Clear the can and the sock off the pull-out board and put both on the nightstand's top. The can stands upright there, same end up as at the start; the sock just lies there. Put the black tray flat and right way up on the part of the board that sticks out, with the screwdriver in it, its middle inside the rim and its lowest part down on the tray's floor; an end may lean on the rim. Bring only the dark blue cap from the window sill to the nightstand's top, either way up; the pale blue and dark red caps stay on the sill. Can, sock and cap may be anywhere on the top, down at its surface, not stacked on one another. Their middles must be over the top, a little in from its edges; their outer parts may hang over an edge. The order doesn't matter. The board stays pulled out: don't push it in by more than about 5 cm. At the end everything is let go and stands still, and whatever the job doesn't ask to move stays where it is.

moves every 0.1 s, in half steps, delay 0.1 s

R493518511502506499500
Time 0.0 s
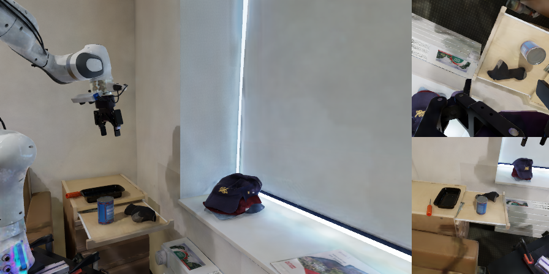C506 R403532525511599507421504561085e346448412

R485534519503512495500
R471572542507522489500
R458602558508532485500
R451630572511540482500
R449648580511546480500
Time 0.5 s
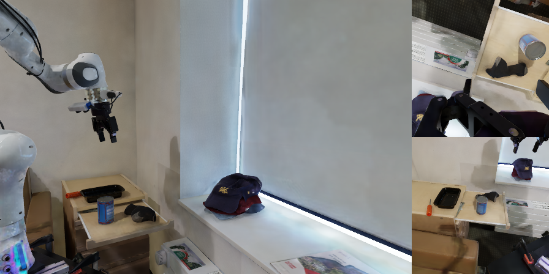C506 R398541531516598510428505569085e346448416

R450656584512550478500
R451658587513550481500
R466616568509536488500
R468608568510534492500
R483572558510526494500
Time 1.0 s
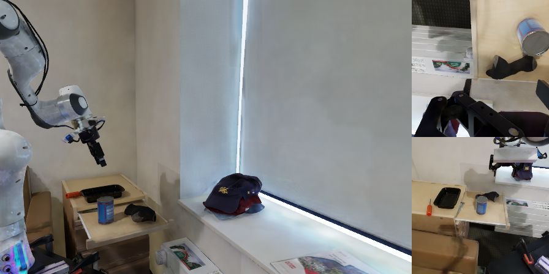C506 R387567542532594510450508586085e349446435

R476582568511530490500
R478570561510524494500
R467592572510530492500
R476576560507526496500
R467600572506534491500
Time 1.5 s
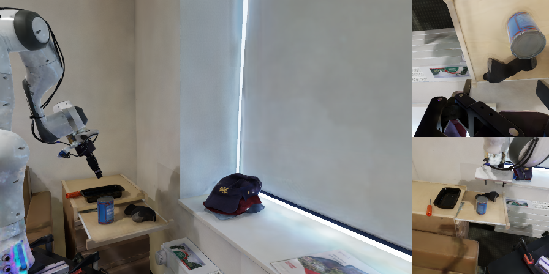C506 R382581551539591511464504593085e359449452

R462610577507538489500
R454622583508540485500
R460612575507534487500
R473596563505528489500
R492562547502520492500
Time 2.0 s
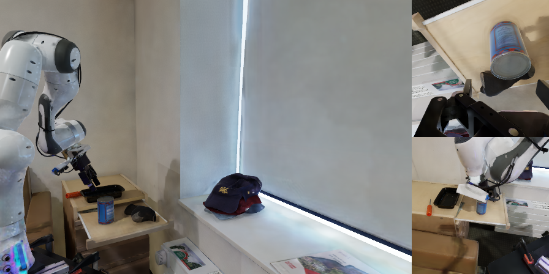C506 R373598560546588507484500599085e370458473

R506532534501512494500
R512510524501506494500
R514500516501504494500
R512498511500502492500
R508498508500502494500
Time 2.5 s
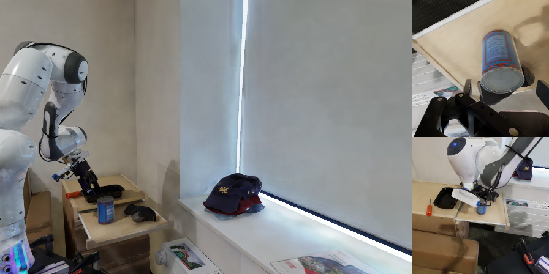C506 R372604564547588505490500599085e372465481

R504500507
R503502505
R503504503
R502504500
hold
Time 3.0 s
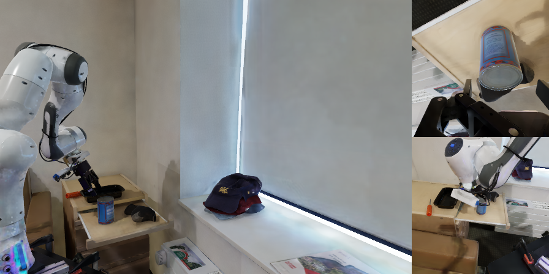C506 R373604565550587505491500600085e371465482

hold
hold
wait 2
R512520503
R524544504
R532564506
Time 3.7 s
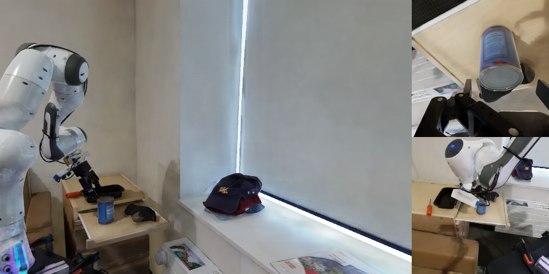C506 R374605565550586505491500600085e372466483

R533580508
R524574510
R515564514502498507500
R505548512502498507500
R501536511502498507500
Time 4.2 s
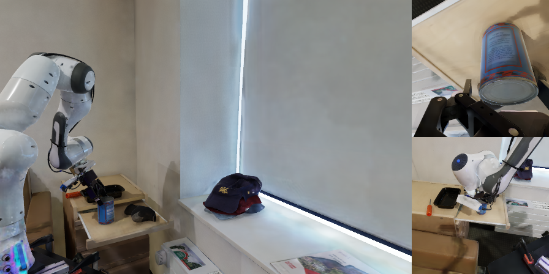C506 R381616565552585503491502600085e375472488

R495522511502498507500
R493512511505498505500
R491508510505498505500
R490506508504498507500
R490506506502498507460
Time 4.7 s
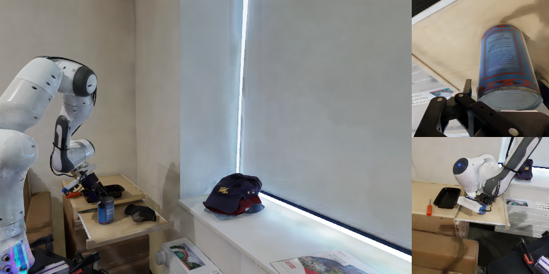C506 R382619566552585504491501600085e376474490

R490506506502500507460
R493504504501500504460
R496504501501500504460
R496504501501500504460
R496504501501500504460
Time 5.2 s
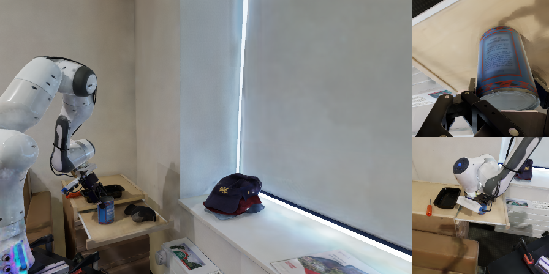C506 R382619567551586504491500600074e376474490

R496504501
R496504501
R496504501
R496504501
R496504501
R496504501
R496504501
R496504501
R496504501
R496480501
R496454501
R496412499
R499370496
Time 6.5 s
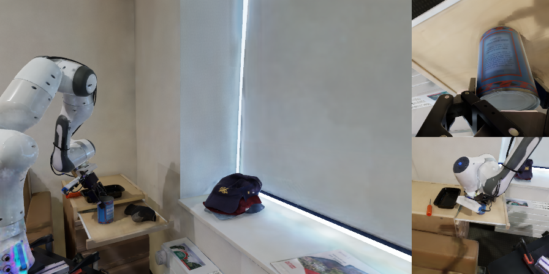C506 R381618567550587505491499600074e375473489

R501334496
R500316494
R489326501496498493490
R480344507494498490490
R469382517492474492490
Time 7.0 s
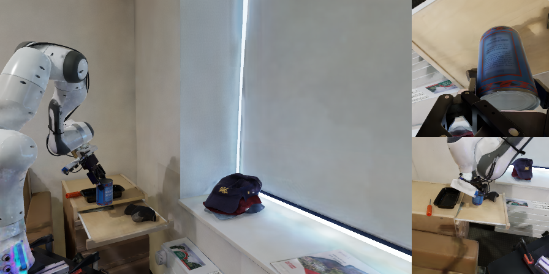C506 R378596573547588508491496599074e371464480

R462414529492452492490
R444444556492432492490
R426462586496420493490
R409470613498412493490
R398478633498408493490
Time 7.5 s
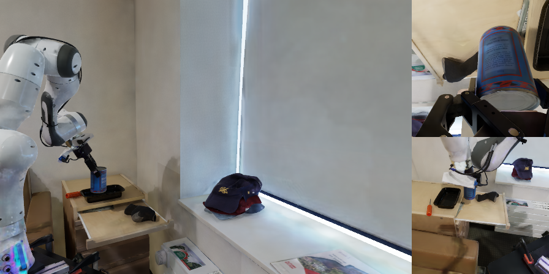C506 R367585584543588522458498591074e368461477

R392484648500406494490
R390488656500406494490
R389490660500406494490
R389490661501408494490
R388490665501408496490
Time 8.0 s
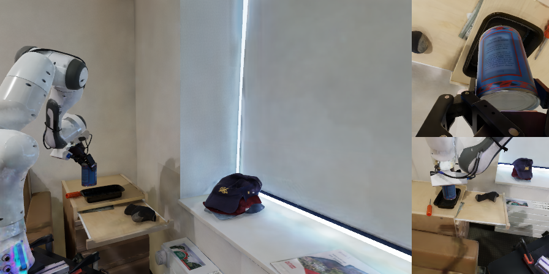C506 R346585607524587542414499552074e370470487

R387488669503406497490
R392490662502406499490
R397494653502408500490
R415498629501410502490
R431500610503414505490
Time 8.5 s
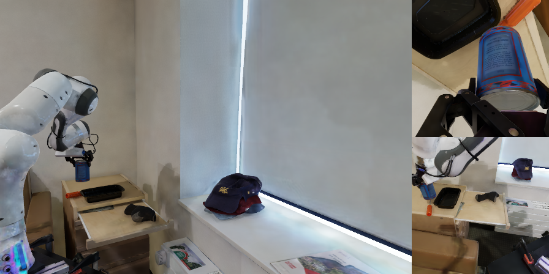C506 R326587632498587549400501494074e372490501

R441516601503440505490
R446530598501466504490
R454552583500486502490
R451568570500494502490
R462564552
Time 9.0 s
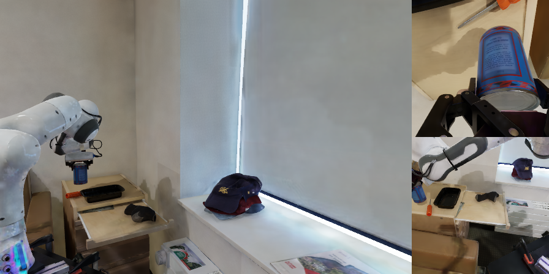C506 R316597646482587547407500464074e370512510

R481556541
R498532532
R505512528
R506494524
R504500517
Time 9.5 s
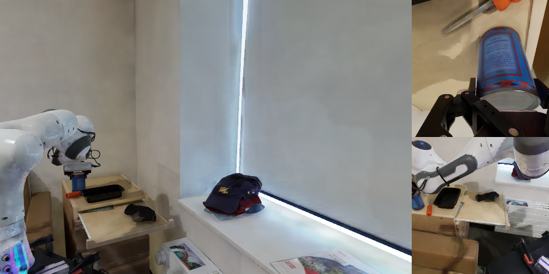C506 R312609650482586547407500463074e362526512

R501500513
R500498508
R500498506
R499498504
hold
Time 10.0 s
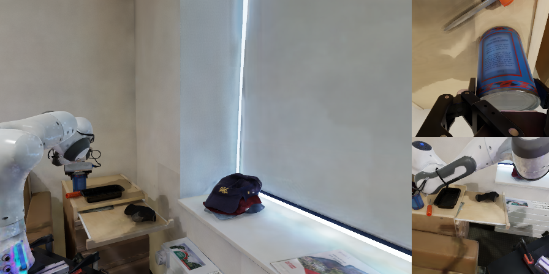C506 R312609651482586548407500464074e361528512

hold
hold
hold
hold
hold
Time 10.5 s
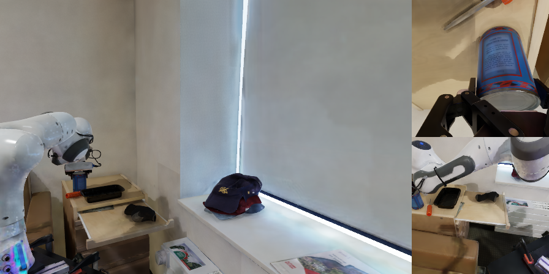C506 R312609652481586547407500463074e360529512

hold
hold
hold
hold
R500500498500500500514
R500498498500500500511
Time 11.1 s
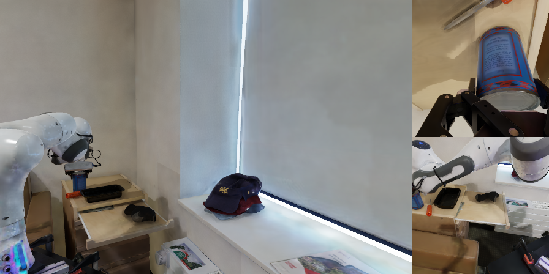C506 R312609652482587547407500463074e359529512

R500498498500500500511
R500498498500500500505
R505478487
R510456476
R519430459
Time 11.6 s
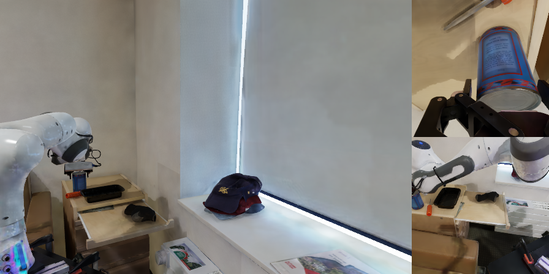C506 R312609651482587546407500463085e360528512

R526406447
R543416435500496498460
R556436426503490497460
R568466418509464488460
R574488414518440480465
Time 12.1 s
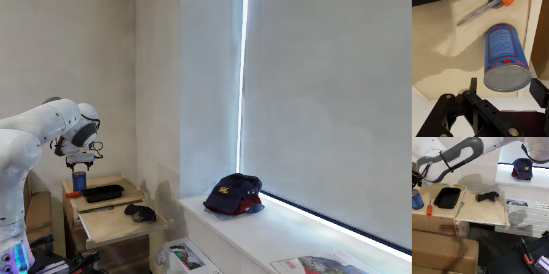C506 R318597647481587546408501461067e371514510

R593504404526416472475
R608510393531400469484
R618512386533392467494
R616506385533392467500
R574496412528418478500
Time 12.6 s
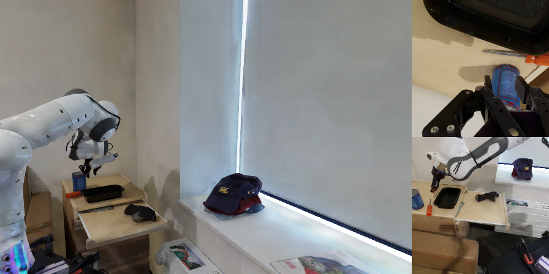C506 R340601632474586544441522422036e393508501

R564494419530418481500
R529490443526438488500
R543494439527428484500
R531492452522444487500
R547496446525430482500
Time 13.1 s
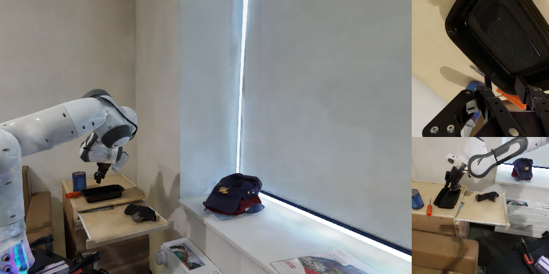C506 R355603620465584541484538409036e412510489

R560498441529416476500
R556498444532406473500
R550494451533404475500
R542498457527428484500
R539502460518454492500
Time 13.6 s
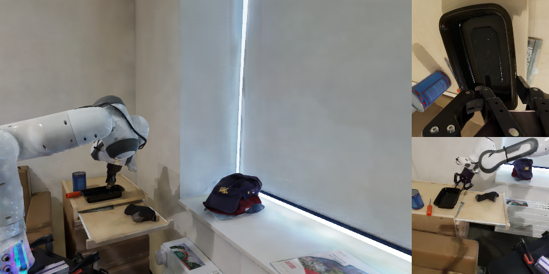C506 R369607610460585533536548420036e422517480

R523512473513474497500
R511518482508486500500
R496508491508492502500
R491500496506494501500
R492490500506496500500
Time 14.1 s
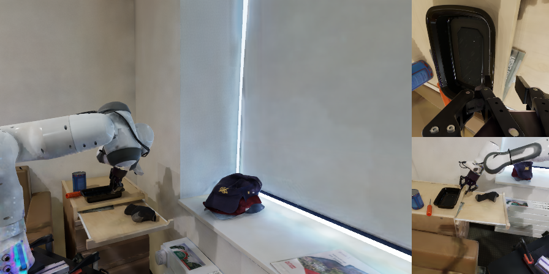C506 R374612606457585531548551429036e426522475

R496484501506498500500
R500482502506498500500
R500482502506498500500
R500482502506500500500e501486496
R498484501e501486496
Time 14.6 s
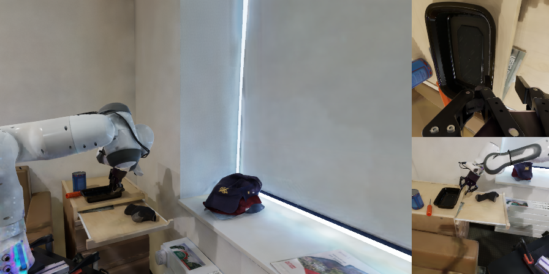C506 R373612606457585531549551430036e426522475

R498488500
R499492498
R501496496
R502498499
hold
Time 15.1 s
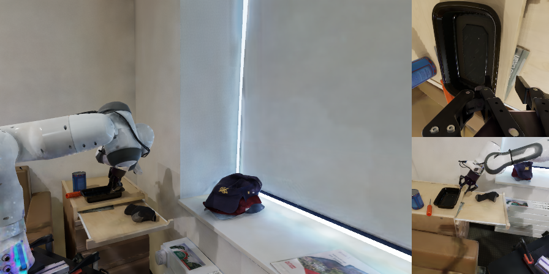C506 R373610606456584533549553431036e426521475

hold
R502504500
R500504500
hold
hold
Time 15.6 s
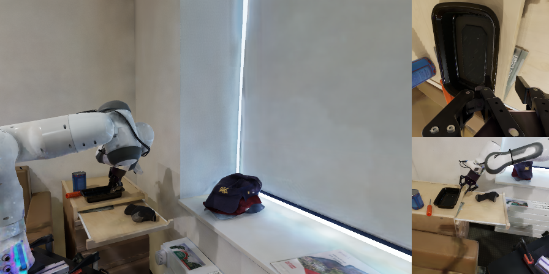C506 R373610606457584533549553431036e426521474

hold
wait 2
R489520512
R478538521
R470554529
R466560537
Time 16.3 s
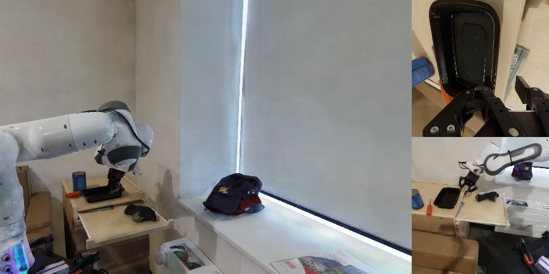C506 R372613606457584533550552431036e425521476

R470554538e467534547
R477548535e469532540
R484538529
R490532524
R494522517
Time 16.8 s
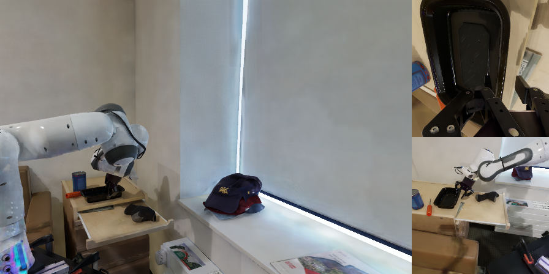C506 R367620610458585533549551430036e420523483

R495518513
R496516509501498504463
R496514509501498504463
R494514509501496504466
R492514506501496504477
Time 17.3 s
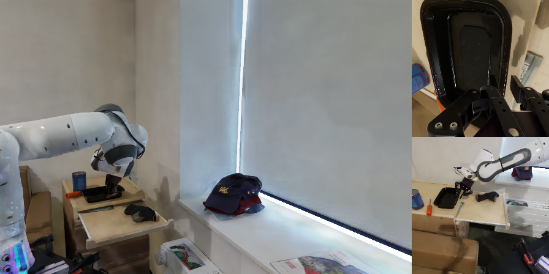C506 R367621611459585533549551430018e419523484

R492514506501496504486e494512507
R493512504499498504492e494508507
R494512500500498502492
R496512499498500500492
R497512495
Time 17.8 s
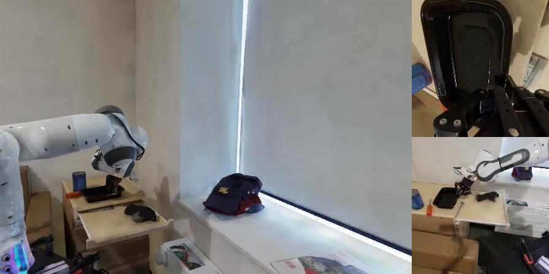C506 R366621612457584533549553431008e419524484

R499512496
R500512494
R500512494
R500512494
R500512494
R500512494
R500512494
R500512494
R500488494
R500464494
R499426487
R500390484
R504380460499504498492
R509386432495508497492
R512414412493528494492
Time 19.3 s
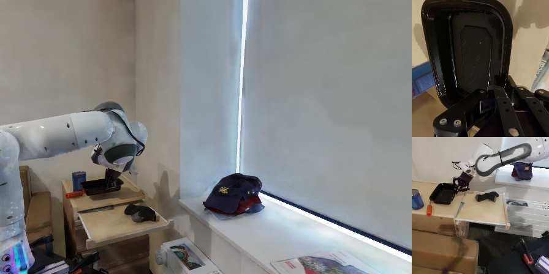C506 R365610614455582536548556432008e419519483

R514438406491548496492
R511454400493564494492
R513466392494570492492e422292476
R517468378494574490492e370270494
R519472377491570487492
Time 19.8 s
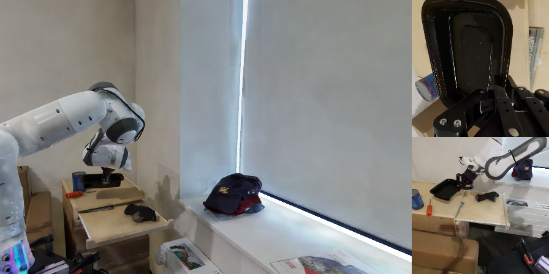C506 R364603604465581546523556420008e417501478

R522458396493558488492e314298508
R520460406492552490492e297328512
R522438421498548493492
R519438410499558496492
R517440395500570500492
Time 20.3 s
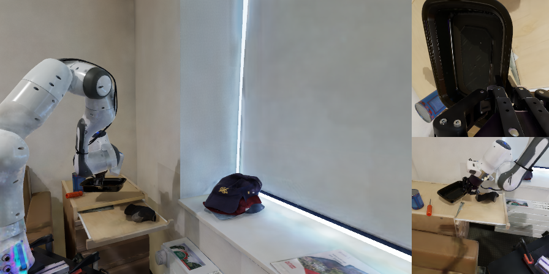C506 R366603592484584552501552415008e388475485

R515448378500580502492e267404441
R513458367501590504492e281420428
R515466359503596505492e292436416
R520476358503602505492e302454412
R524486358503604505492e308472412
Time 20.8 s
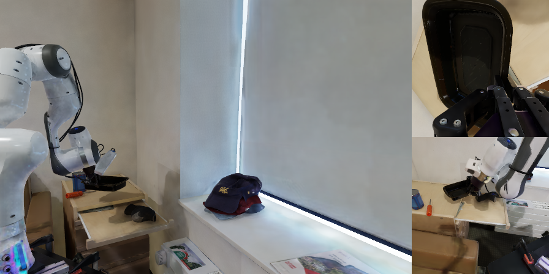C506 R365598583504584554473553419008e354465482

R526500364501606504492e313494415
R529510371501606504492e314514420
R530542375499586506492e360526452
R530568384499564504492e406538488
R536602398500542502492
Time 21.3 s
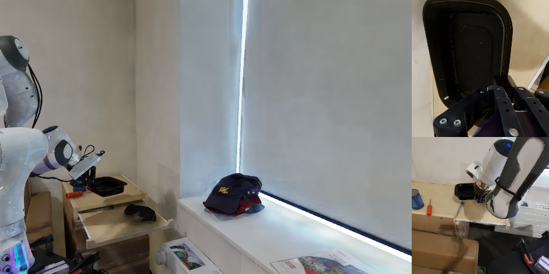C506 R364598567526584548439553441008e327465473

R545624412496526499492
R550632432496516499492
R548634448498514501492
R539620462499512504492
R529606474499510504492
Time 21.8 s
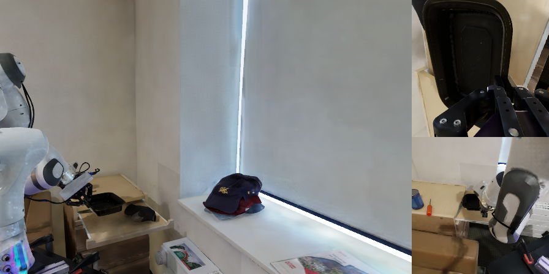C506 R366617557533583545434554448008e318476481

R523584481499510506492
R519566484499510506492
R517550484499508506492
R517540484499508506492
R518530480498508508492
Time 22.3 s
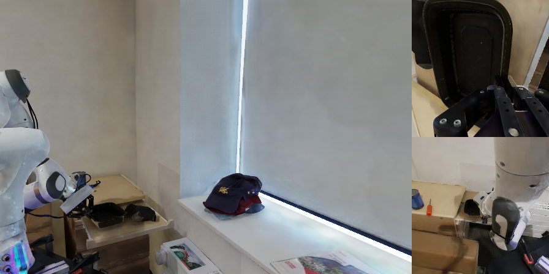C506 R367628557534583545434555448008e317487489

R518522478498508508492
R519520476498508508492e517504515
R517518475498510508492e515504512
R519518474496510507492
R519518474497508505492
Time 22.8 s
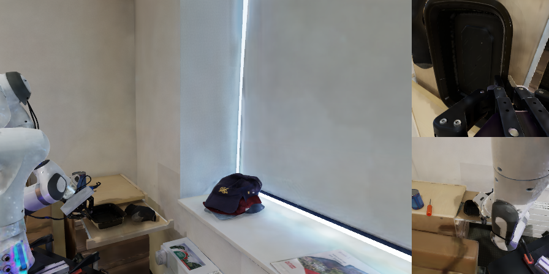C506 R366630557533583546434555449007e316489490

R519516474495508505492
R519514474495506503492
R515514473495506503492
R513514474494506500492
R511514474494504500492
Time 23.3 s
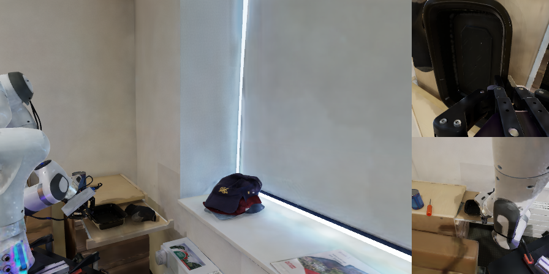C506 R368630557532583546432554450007e318489491

R508514475494504500492
R508514475494504500492
R508514475494504500492
R508514475494504500492
R508514475494504500492
R508514475494504500492
R508514475494504500492
R508514477494504500492
R506514477494504500492
R506514477494504500492
R506514477494504500492
R506514477494504500492
R506514477494504500540
R506514477494504500540
R506512477494504500540
R500502494498502501535
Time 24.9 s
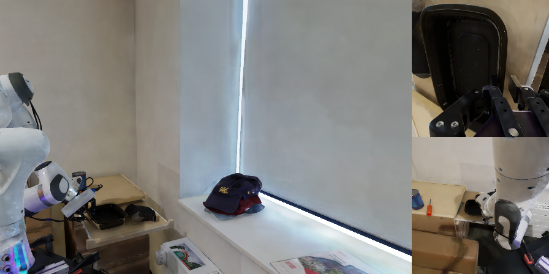C506 R369632554533584543431553450023e318490491

R489468501501500502525
R484440500501498502516
R474418504501498502507
R467404506
R458410520495486497500
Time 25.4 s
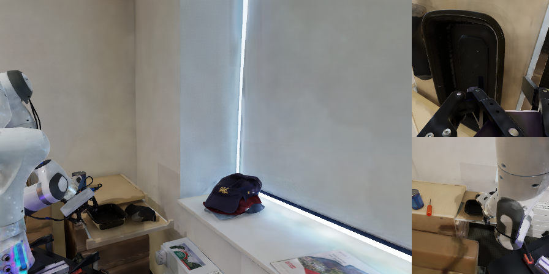C506 R369629553533584543430553451053e318487489

R451424531489472493500
R440438559481446487500
R431448584473424483500
R420450620467408477500
R413450647465400475500
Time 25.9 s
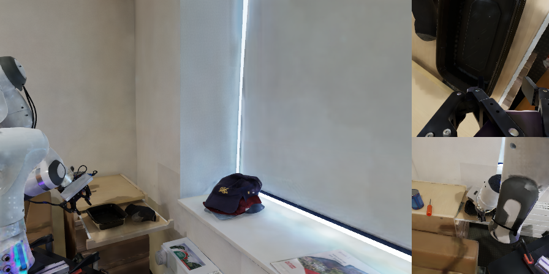C506 R357620561527587542450550429053e320477483

R408446664465394475500
R403448671465392475500
R402450675465392477500
R399450677465390477500e613528566
R401456669465390477500
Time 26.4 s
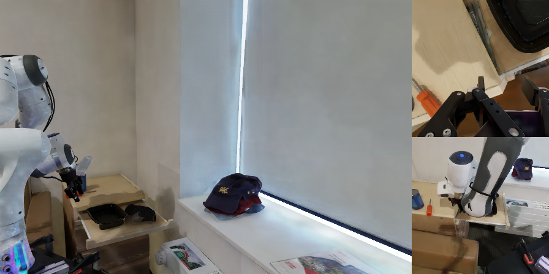C506 R340614587515593533514531406053e335474488

R403466661467390477500
R416486635469396478500
R424506611468400479500
R429522602477426486500
R429526602485450492500
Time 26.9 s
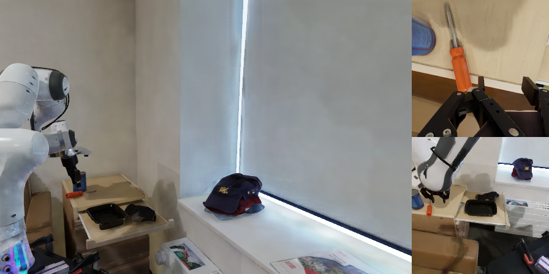C506 R328606609513597519571505430053e347483498

R436534591493472496500
R443544578496484499500
R455536555500490500500
R463524538500492500500
R467510525500492500500
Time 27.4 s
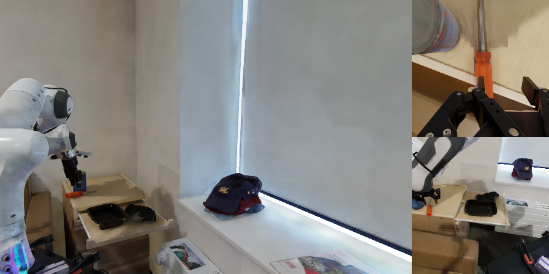C506 R322612620513598516580500440053e345497505

R470498519500492500500
R469494515500492500500
R470494511500492500500
R473498508500494500500
R481502503
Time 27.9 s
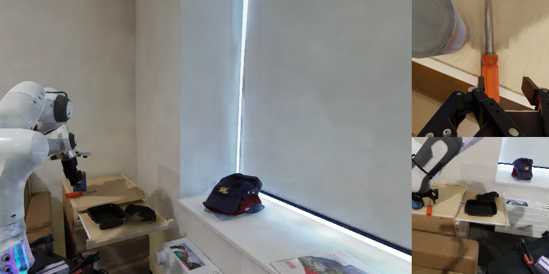C506 R320612622513598517581500442053e344501506

R491504502
hold
R504500501
R504498499
R504498499
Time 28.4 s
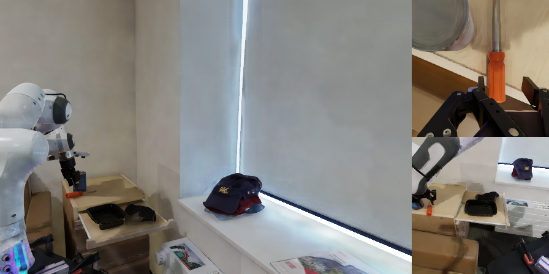C506 R317613623513598517582499443053e343502507

R505498497
R503498497
hold
hold
hold
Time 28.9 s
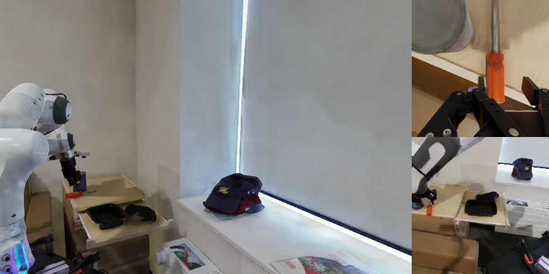C506 R318613623512598517582500443053e343502507

hold
R500514506500496500500
R500530516500490500500
R501550521500492500500
R502566523
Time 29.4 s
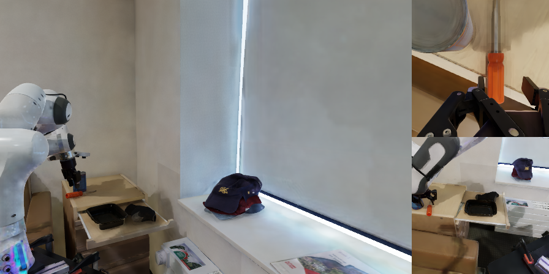C506 R318614623512598517583499444053e343503507

R502568525
R502560525
R499544527
R497532526
R496520524
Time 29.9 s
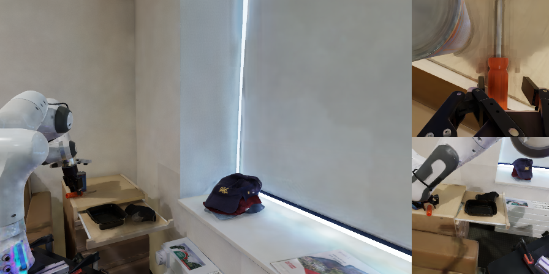C506 R319624624512598515584498446053e343511509

R497512520
R496508517504500501460
R496504516504500501460
R497504514504500501460
R495506511504500501460
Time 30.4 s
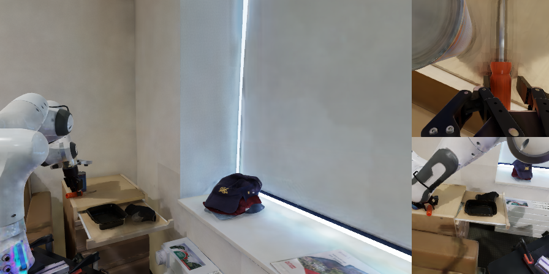C506 R319625625512598516584499446035e343513510

R496506509502500500469
R496506507502500500471
R497482505502500500471
R498458501502500500471
R501426494
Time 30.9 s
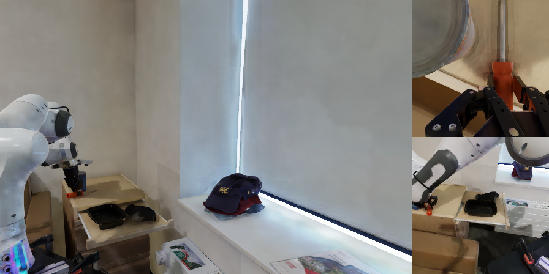C506 R319625627512598517584499445029e343514510

R507398487
R523398467498504501490
R542412442496508501490
R560438418494536500490
R570460402494564500490
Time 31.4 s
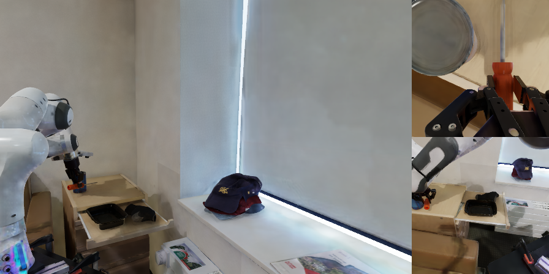C506 R321613628511597519582501443029e344506508

R593480377496590499490
R611492357496606499490
R628496339498614500490
R637496328500618500490
R640496325500620498490
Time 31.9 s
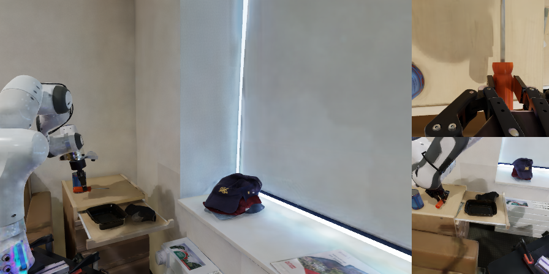C506 R339614611519598507540499408029e346493504

R636496322502622499490e532392438
R616496336502620499490e530410446
R596500351502618500490
R573502376501598502490
R558506395502578500490
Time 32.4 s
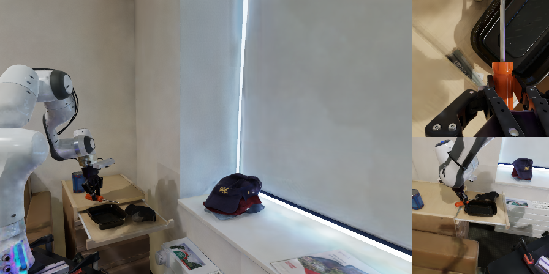C506 R362618588520598492468499405029e350482498

R550526408502550500490
R547544413502528500490
R535552428502516500490
R523556444502510500490
R510548461502508500490
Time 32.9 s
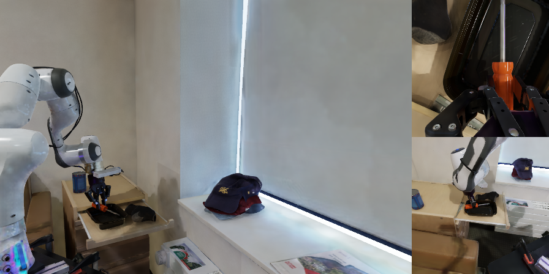C506 R371626577518598488446499416029e352482498

R503540472502506500490
R502528476502506500490
R501520480502506500490
R501508482502506500490
R500504484502506500490
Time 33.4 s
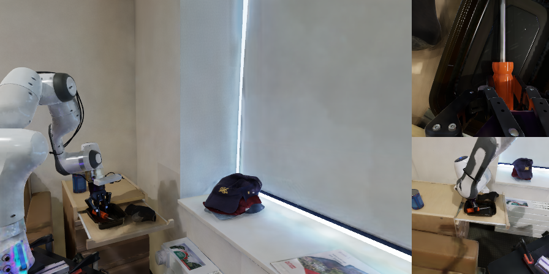C506 R372633575518598488446500416029e352485500

R500504484502506500490
R500504484502506500490
R500504484502506500490
R500504484502506500490
R501504482502506500490
R501504482
R501504482
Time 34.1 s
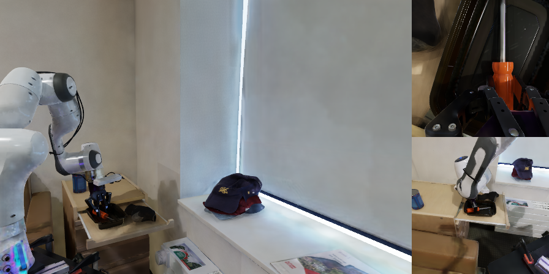C506 R372634575518598488445500417029e352485500

R501504482
R501504482
R501504482
R501504482
R499502487500502502519
R500502492500502502519
R500502494500502502519
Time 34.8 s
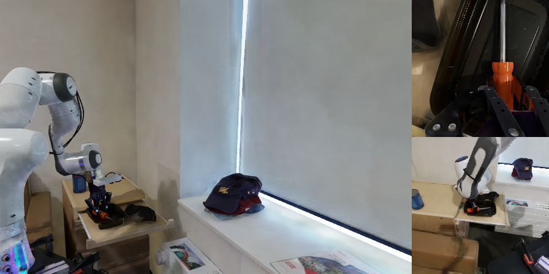C506 R372634575518598489444501417032e353485500

R499500496498502501512
R497476497
R497452497
R496418499
R499388498
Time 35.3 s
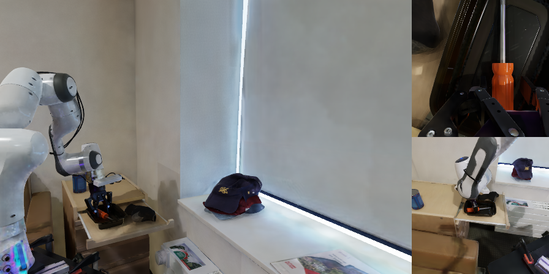C506 R373633575518598489444501417048e353485500

R516384496
R533392492495500503500
R574420494498498508531
R608446497502494515531
R642472503503494519528
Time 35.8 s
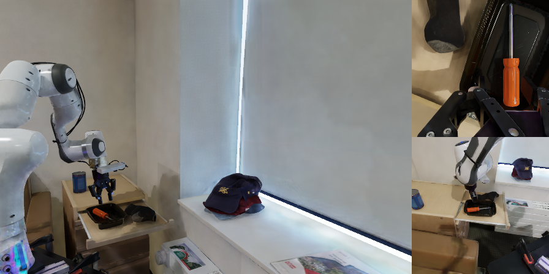C506 R378619580516598492443503418055e357478495

R657488515507492522519
R650494528511492523509
R635502539511492521500
R597506539508492517500
R565508537507492514500
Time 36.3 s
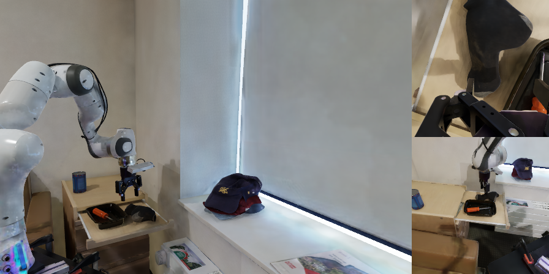C506 R408617582505600497443501418079e373479495

R526504529504492509500
R501500521500492506500
R490494514499494506500
R489492512499494506500e511502499
R492490506499494504500
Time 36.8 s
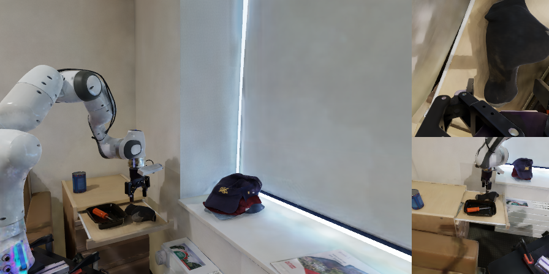C506 R414619585502600501444502417079e379483496

R495490503497496503500
R500492498
R501494496
R499496498
hold
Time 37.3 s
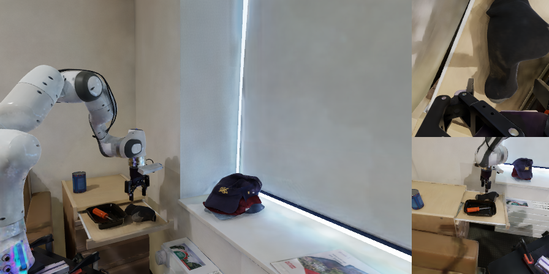C506 R414618586500600500446500416079e380483496

hold
hold
hold
hold
hold
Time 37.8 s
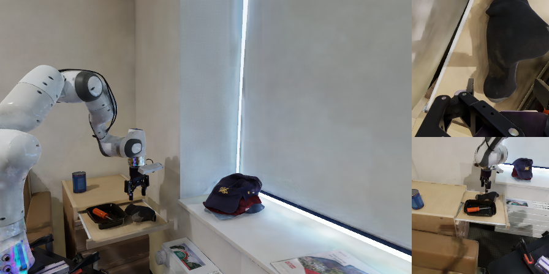C506 R413617586500600500446500416079e380483496

hold
R501522496
R501542496
R501570494
R502588499
R505586505
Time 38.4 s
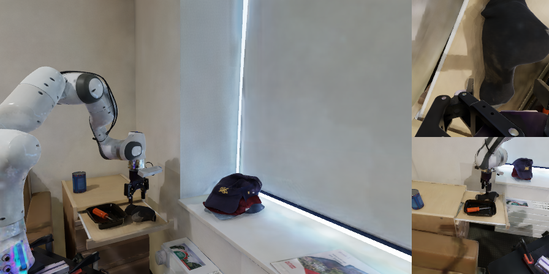C506 R413623584499600497447497416079e380485497

R505578512507502498500
R506560516507502498500
R506544518507502498500
R506532518507502498500
R506524518507502498500
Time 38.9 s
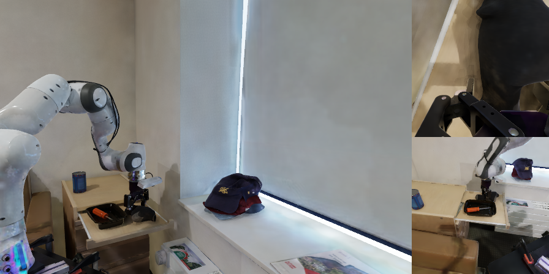C506 R413635583499600496446497416079e382493501

R504516516509502498500
R504510516509502498500
R505506514506502500460
R505504514506502500460
R503502513506502500460
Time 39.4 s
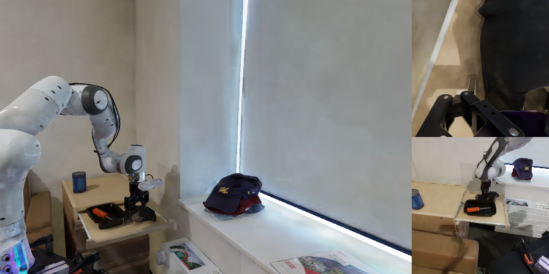C506 R413637583499600497446497416071e382494501

R503502511506502500460
R501504511504500499460
R500504506504500499460
R499504504502500499460
R500502502502500500460
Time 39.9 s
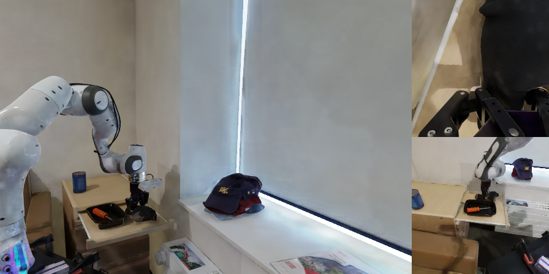C506 R414637585500600499446499416047e383495501

R498478500
R499452498
R496412499
R492374498
R467362500
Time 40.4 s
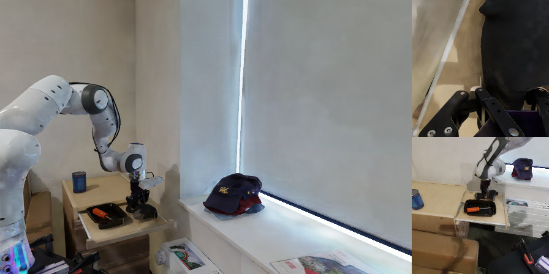C506 R415633587501600502446502416047e382493500

R441366495493500502490
R395398506491508502490
R360430516491516502490
R332462529492518500490
R319482538492518500490
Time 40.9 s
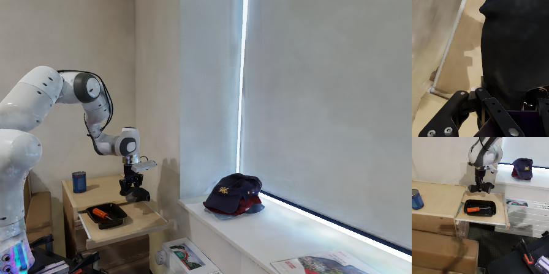C506 R401615595500600504443503418047e375484497

R321490545492518500490e431516521
R329492555492520500490e433530526
R339496564492520498490
R344502570493520496490
R343508571493520496490
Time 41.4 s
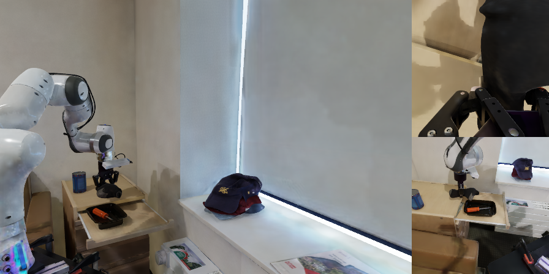C506 R365614605498600503434501425047e362487501

R343514573493522494490
R365524567493518494490
R388534560493512494490
R435544543494506492490
R471552532494504492490
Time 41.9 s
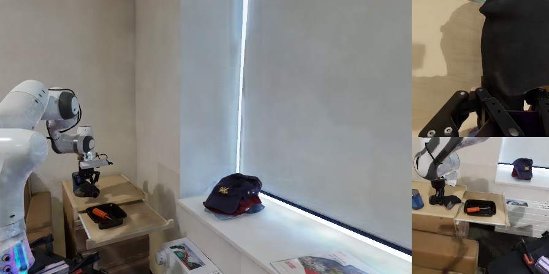C506 R336618616496600502427499432047e350500507

R499548520496502493490
R509538513496502491490
R509524506496500491490
R507512504496500493490
R505502503496500493490
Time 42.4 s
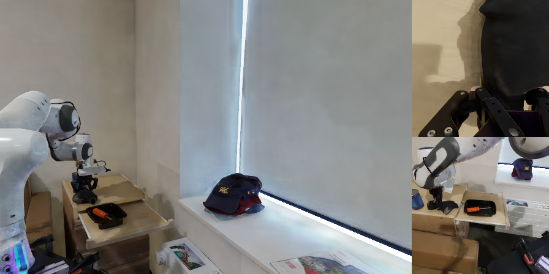C506 R333628619497600502426499433047e348511510

R504500499496500493490
R505500497496500493490
R505498495496500493490
R506498493496500493490
R506498493496500493490
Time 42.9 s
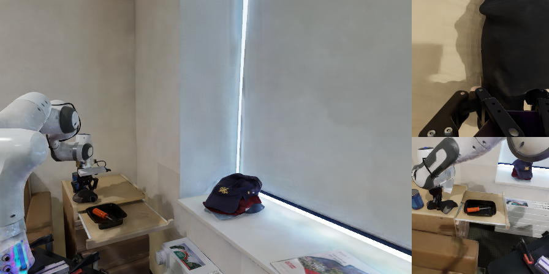C506 R333628620497600502426499433047e348513510

R506498493496500493490
R503498495495500495490
hold
hold
hold
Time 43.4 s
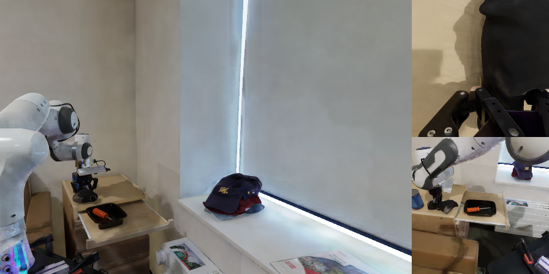C506 R334628619500600499426499433047e347513510

hold
hold
hold
R500498500502500500527
R500498500502500500527
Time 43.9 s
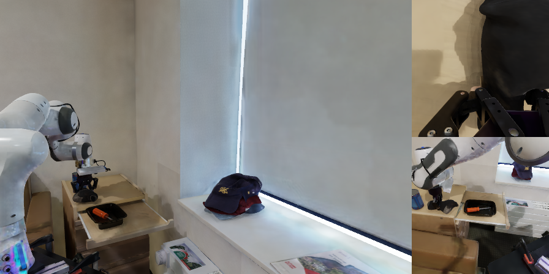C506 R334628619500600499426499433047e347514510

R500498500502500500527
R500498500502500500520
R500474500502500500510
R500450500
R500408500
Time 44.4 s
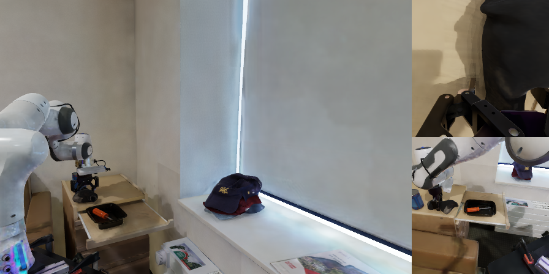C506 R334627620500600500426500433074e347513510

R501374496
R516364479
R531368467
R565396448500508500478
R593422435506516501478
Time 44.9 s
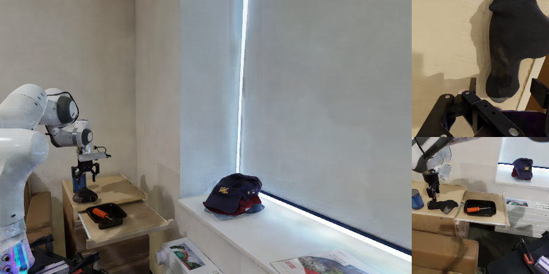C506 R336607623500600503425502434072e349502507

R630446418512524503482
R654458407517530504492
R667464394519534505500
R669462388521536507500
R664460385523536508500
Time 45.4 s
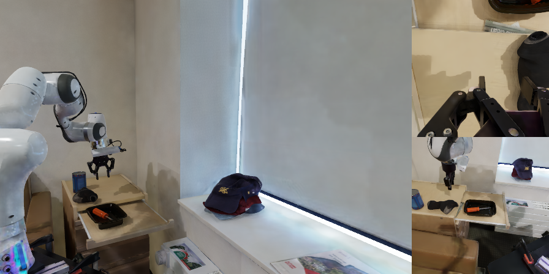C506 R364598615503599512416509447051e357483499

R659458386525536508500
R656456389525534508500
R656458391525532506500
R659458396525532506500
R660458398526532504500e561444423
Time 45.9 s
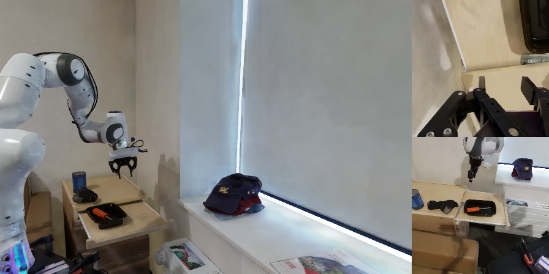C506 R398593600505597525405513471051e368470488

R659460402526530504500e562452427
R656460406526530504500
R655460410526530503500
R654460413526530503500
R656460416527530501500
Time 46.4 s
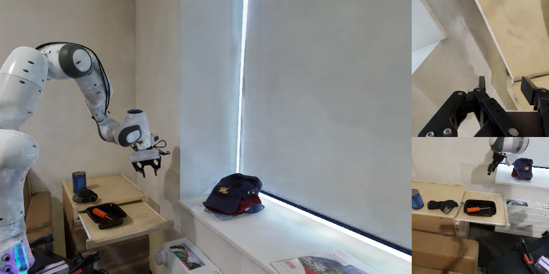C506 R433587585511592537401514495051e380464478

R657462418525530500500
R659462419525530500500
R660462421525530500500
R663462426525532500500
R668462431525532498500
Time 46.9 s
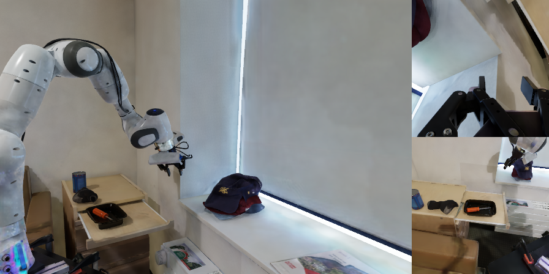C506 R466580570519586547402511519051e392464468

R673466439525532498500e581526449
R674472441525532498500e587536452
R678476442527532499500
R682478443528532497500
R674478449526532496500
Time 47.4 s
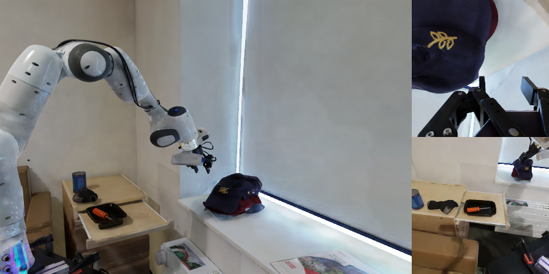C506 R499573555529579554409506541051e405467459

R664480457524530496500
R627484472519524497500
R597488485517518498500
R556494500513510499500
R529496507509506498500
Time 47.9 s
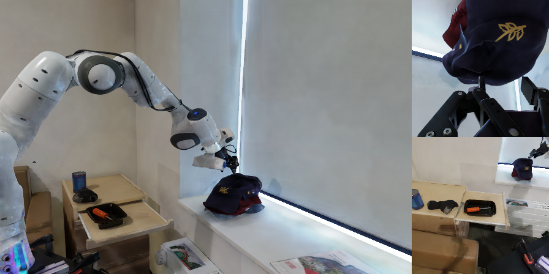C506 R525570545539573556417501556051e415474454

R510498511506502500500
R501498511
R500498508
R499498506
R499498504
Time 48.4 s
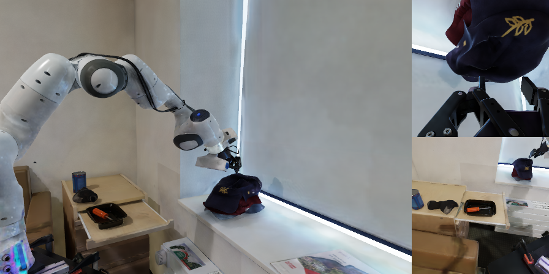C506 R527569546540572557418499557051e417476454

hold
hold
hold
hold
hold
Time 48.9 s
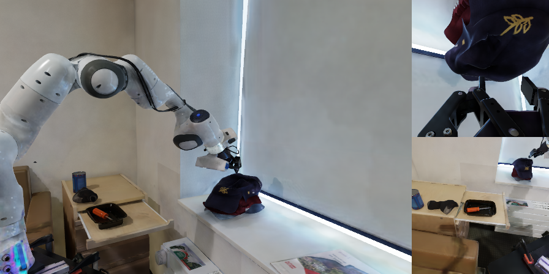C506 R527569546540571558418499557051e417476454

hold
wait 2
R509514513
R516530525
R528548542
R536562555498498500500
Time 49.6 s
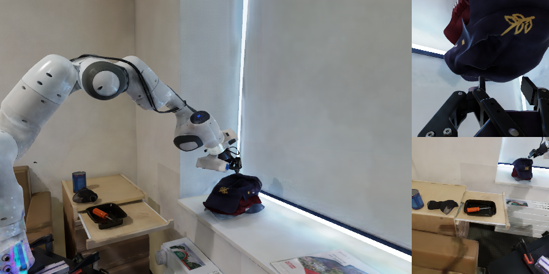C506 R528571548540571559418499557051e418478455

R539560555
R539554551
R535540542
R531530533
R525520525
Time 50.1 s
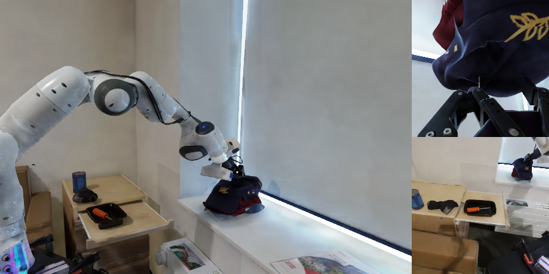C506 R532581556540570559418499557051e422488462

R520514520
R513508516
R508504510
R504502507497498503460
R500500506497498503460
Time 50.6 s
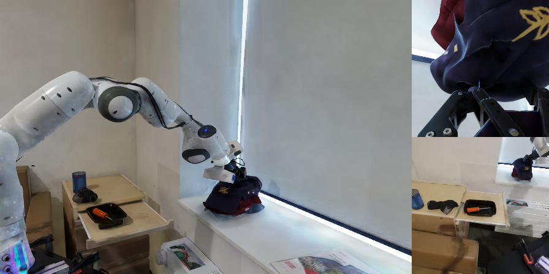C506 R535583558541570559418500557050e424493464

R501500504497498503460
R499502504497498503461
R499502504497498503471
R497502503499498504481
R497502503500500502486
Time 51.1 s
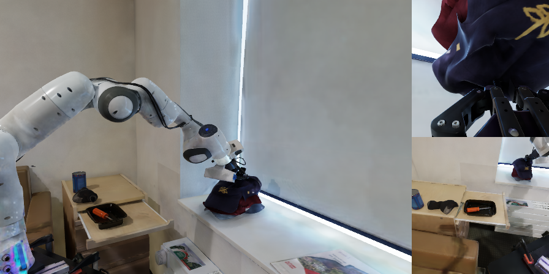C506 R536583558540570559417500556013e424493464

R498502501500500502488
R498502501500500500489
R498502500500500500489
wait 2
R498478500
R498452500
R496410499
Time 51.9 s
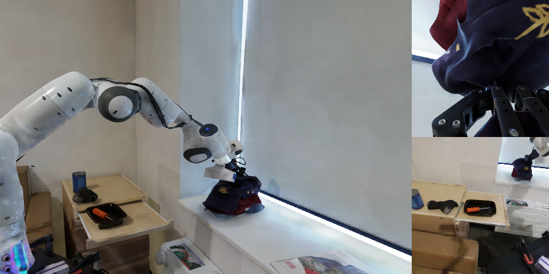C506 R535582559540571559417500556011e423492465

R495372497
R473358493
R450360487
R402398479495494503490
R363432469493490504490
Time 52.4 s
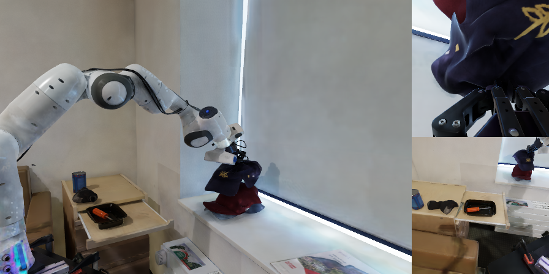C506 R534563561540569560417500556011e418483464

R322468461491486504490
R294486458493486504490
R280496450491484502490
R278500441490486498490
R278502439489486495490
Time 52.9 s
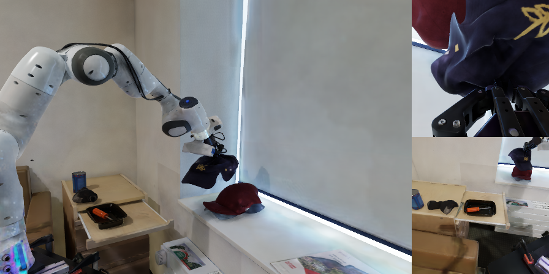C506 R506558562531572562412496548011e406467458

R281504438487486493490
R286510449485484492490
R291514461485484492490
R300520482484484490490
R308526499484484490490
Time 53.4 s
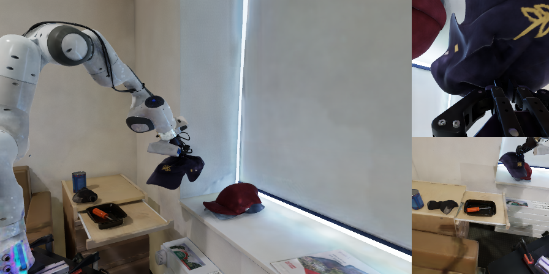C506 R466560563521574564407495537012e390455452

R323532521486486490490
R333536538486486490490
R348540560488488491490
R360544578490488491490
R379548593490488491490
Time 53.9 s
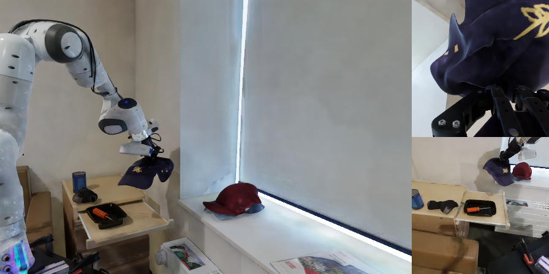C506 R431565576513578562403496525012e381454457

R428538564494494492490
R440536582496494493490
R444536607498492493490
R433542634498490493490
R419548655497488495490
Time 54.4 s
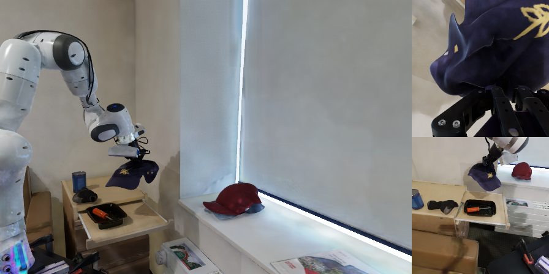C506 R411572593509580559401499517012e375459471

R417552665497486497490
R422552670497486497490
R429552674497486497490
R433552675496486499490
R434552679498486500490
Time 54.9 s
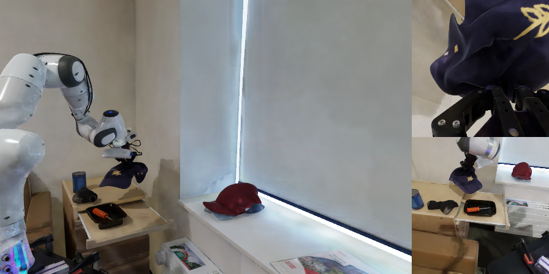C506 R392582621503583556400499506012e365473491

R434562679498486500490
R436570678498484500490
R451584653500490498490
R466588634504496499490
R486570604509500498490
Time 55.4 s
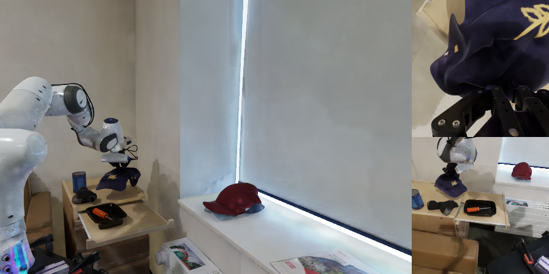C506 R376596645497586551400498497012e359497506

R498562574508500500490
R508548548508500500490
R515536531506502500490
R519522523
R519524513
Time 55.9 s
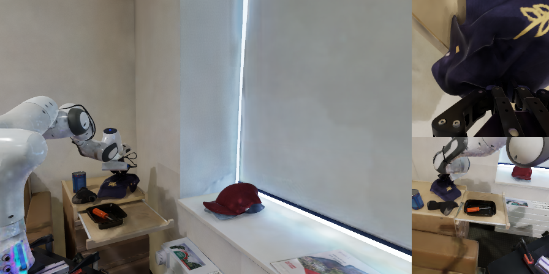C506 R373607655497584554400500495011e359517511

R521522507
R520522503
R521520499
R521520497
R521520497
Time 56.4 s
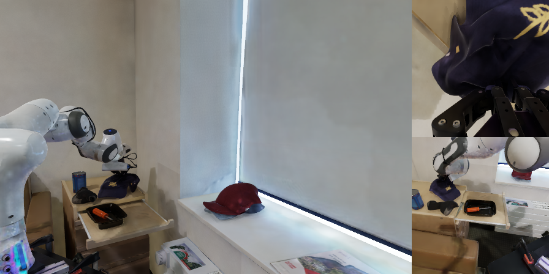C506 R373607657497584555400500495011e359520512

R521520497
R521520497
R519518497
R519518497
R519518497
R520518495
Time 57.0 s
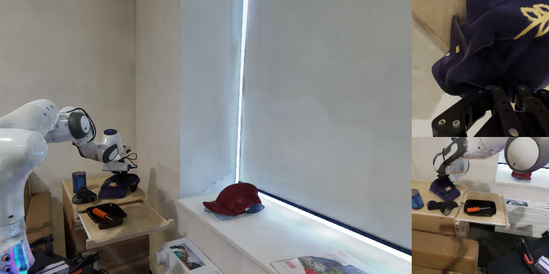C506 R373608657497583555400500496011e359520512

R518518494
R518518494
R518518494
R518516494
R518514494
R518512494
R516512494
R516512496
R514512495
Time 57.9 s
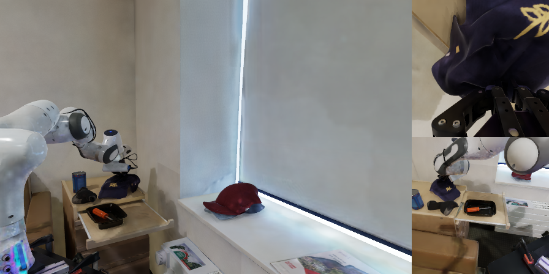C506 R374608657498584555400500496011e359521512

R512512495
R509510496
R509510496
R507508496
R507506496
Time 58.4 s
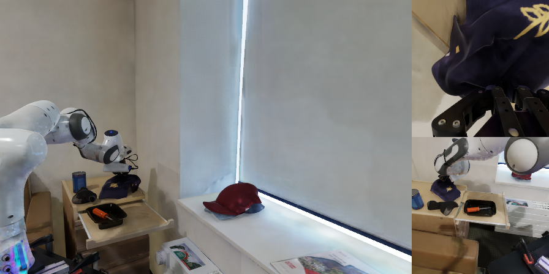C506 R375609657498584555400500496011e360521512

R505506497
R505506497
R503504497
hold
hold
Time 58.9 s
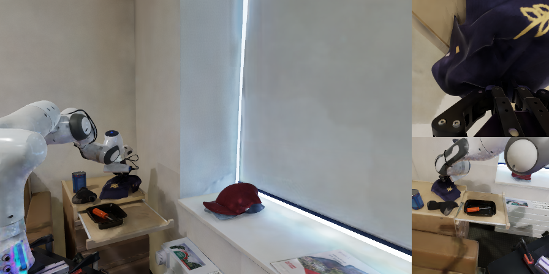C506 R375610657498584555400499497011e360522512

hold
R499502498500500502530
R499500498500500502530
R499500498500500500529
R498492501500498500520
R495466497502498500511
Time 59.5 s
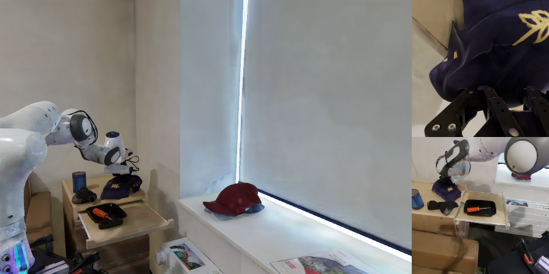C506 R376612656498584554400499497035e360522512

R495448488
R494416474
R494386459
R493368447
R492362434
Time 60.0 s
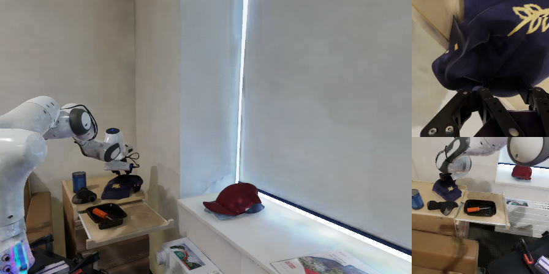C506 R377605655498584554400499497042e360514511

R490380433
R489402437
R488434449
R487460462
R488476474
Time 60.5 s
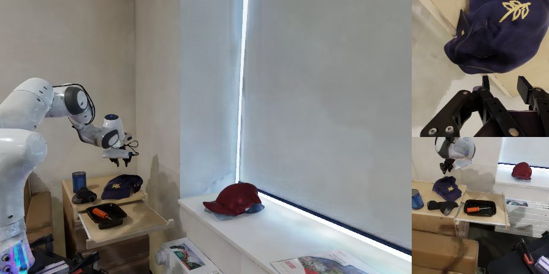C506 R377588648497585553400499497042e360496506

R490480483
R490478489
R491476494
R491476494
R493484494
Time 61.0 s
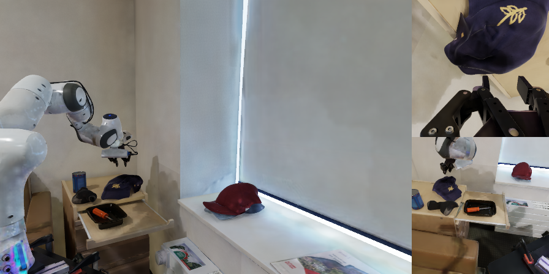C506 R376587646497584554400499496042e359493505

R497492495
hold
R504504499
R503504503
R503504503
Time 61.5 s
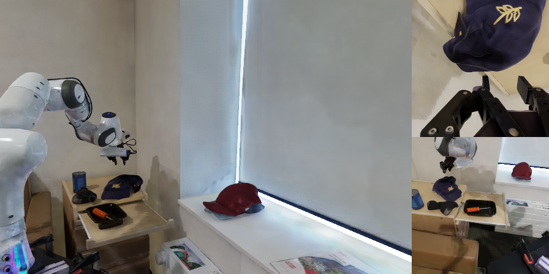C506 R375585645497584554400499496042e359490503

R503502505
R503502505
R503502505
R503502505
R501502504
R501502504
R501502504
R500502506
R500502506
R499502506
R499500504
R499500504
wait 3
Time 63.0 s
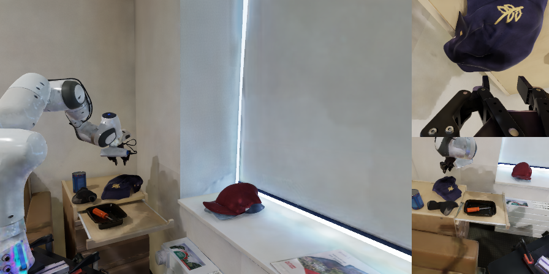C506 R376586645497584555400499496042e359491504

hold
hold
hold
hold
hold
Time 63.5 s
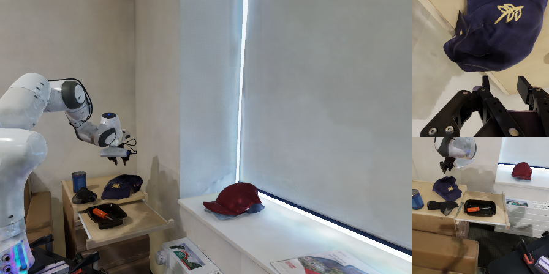C506 R376586645497584555400499496042e359491504

done
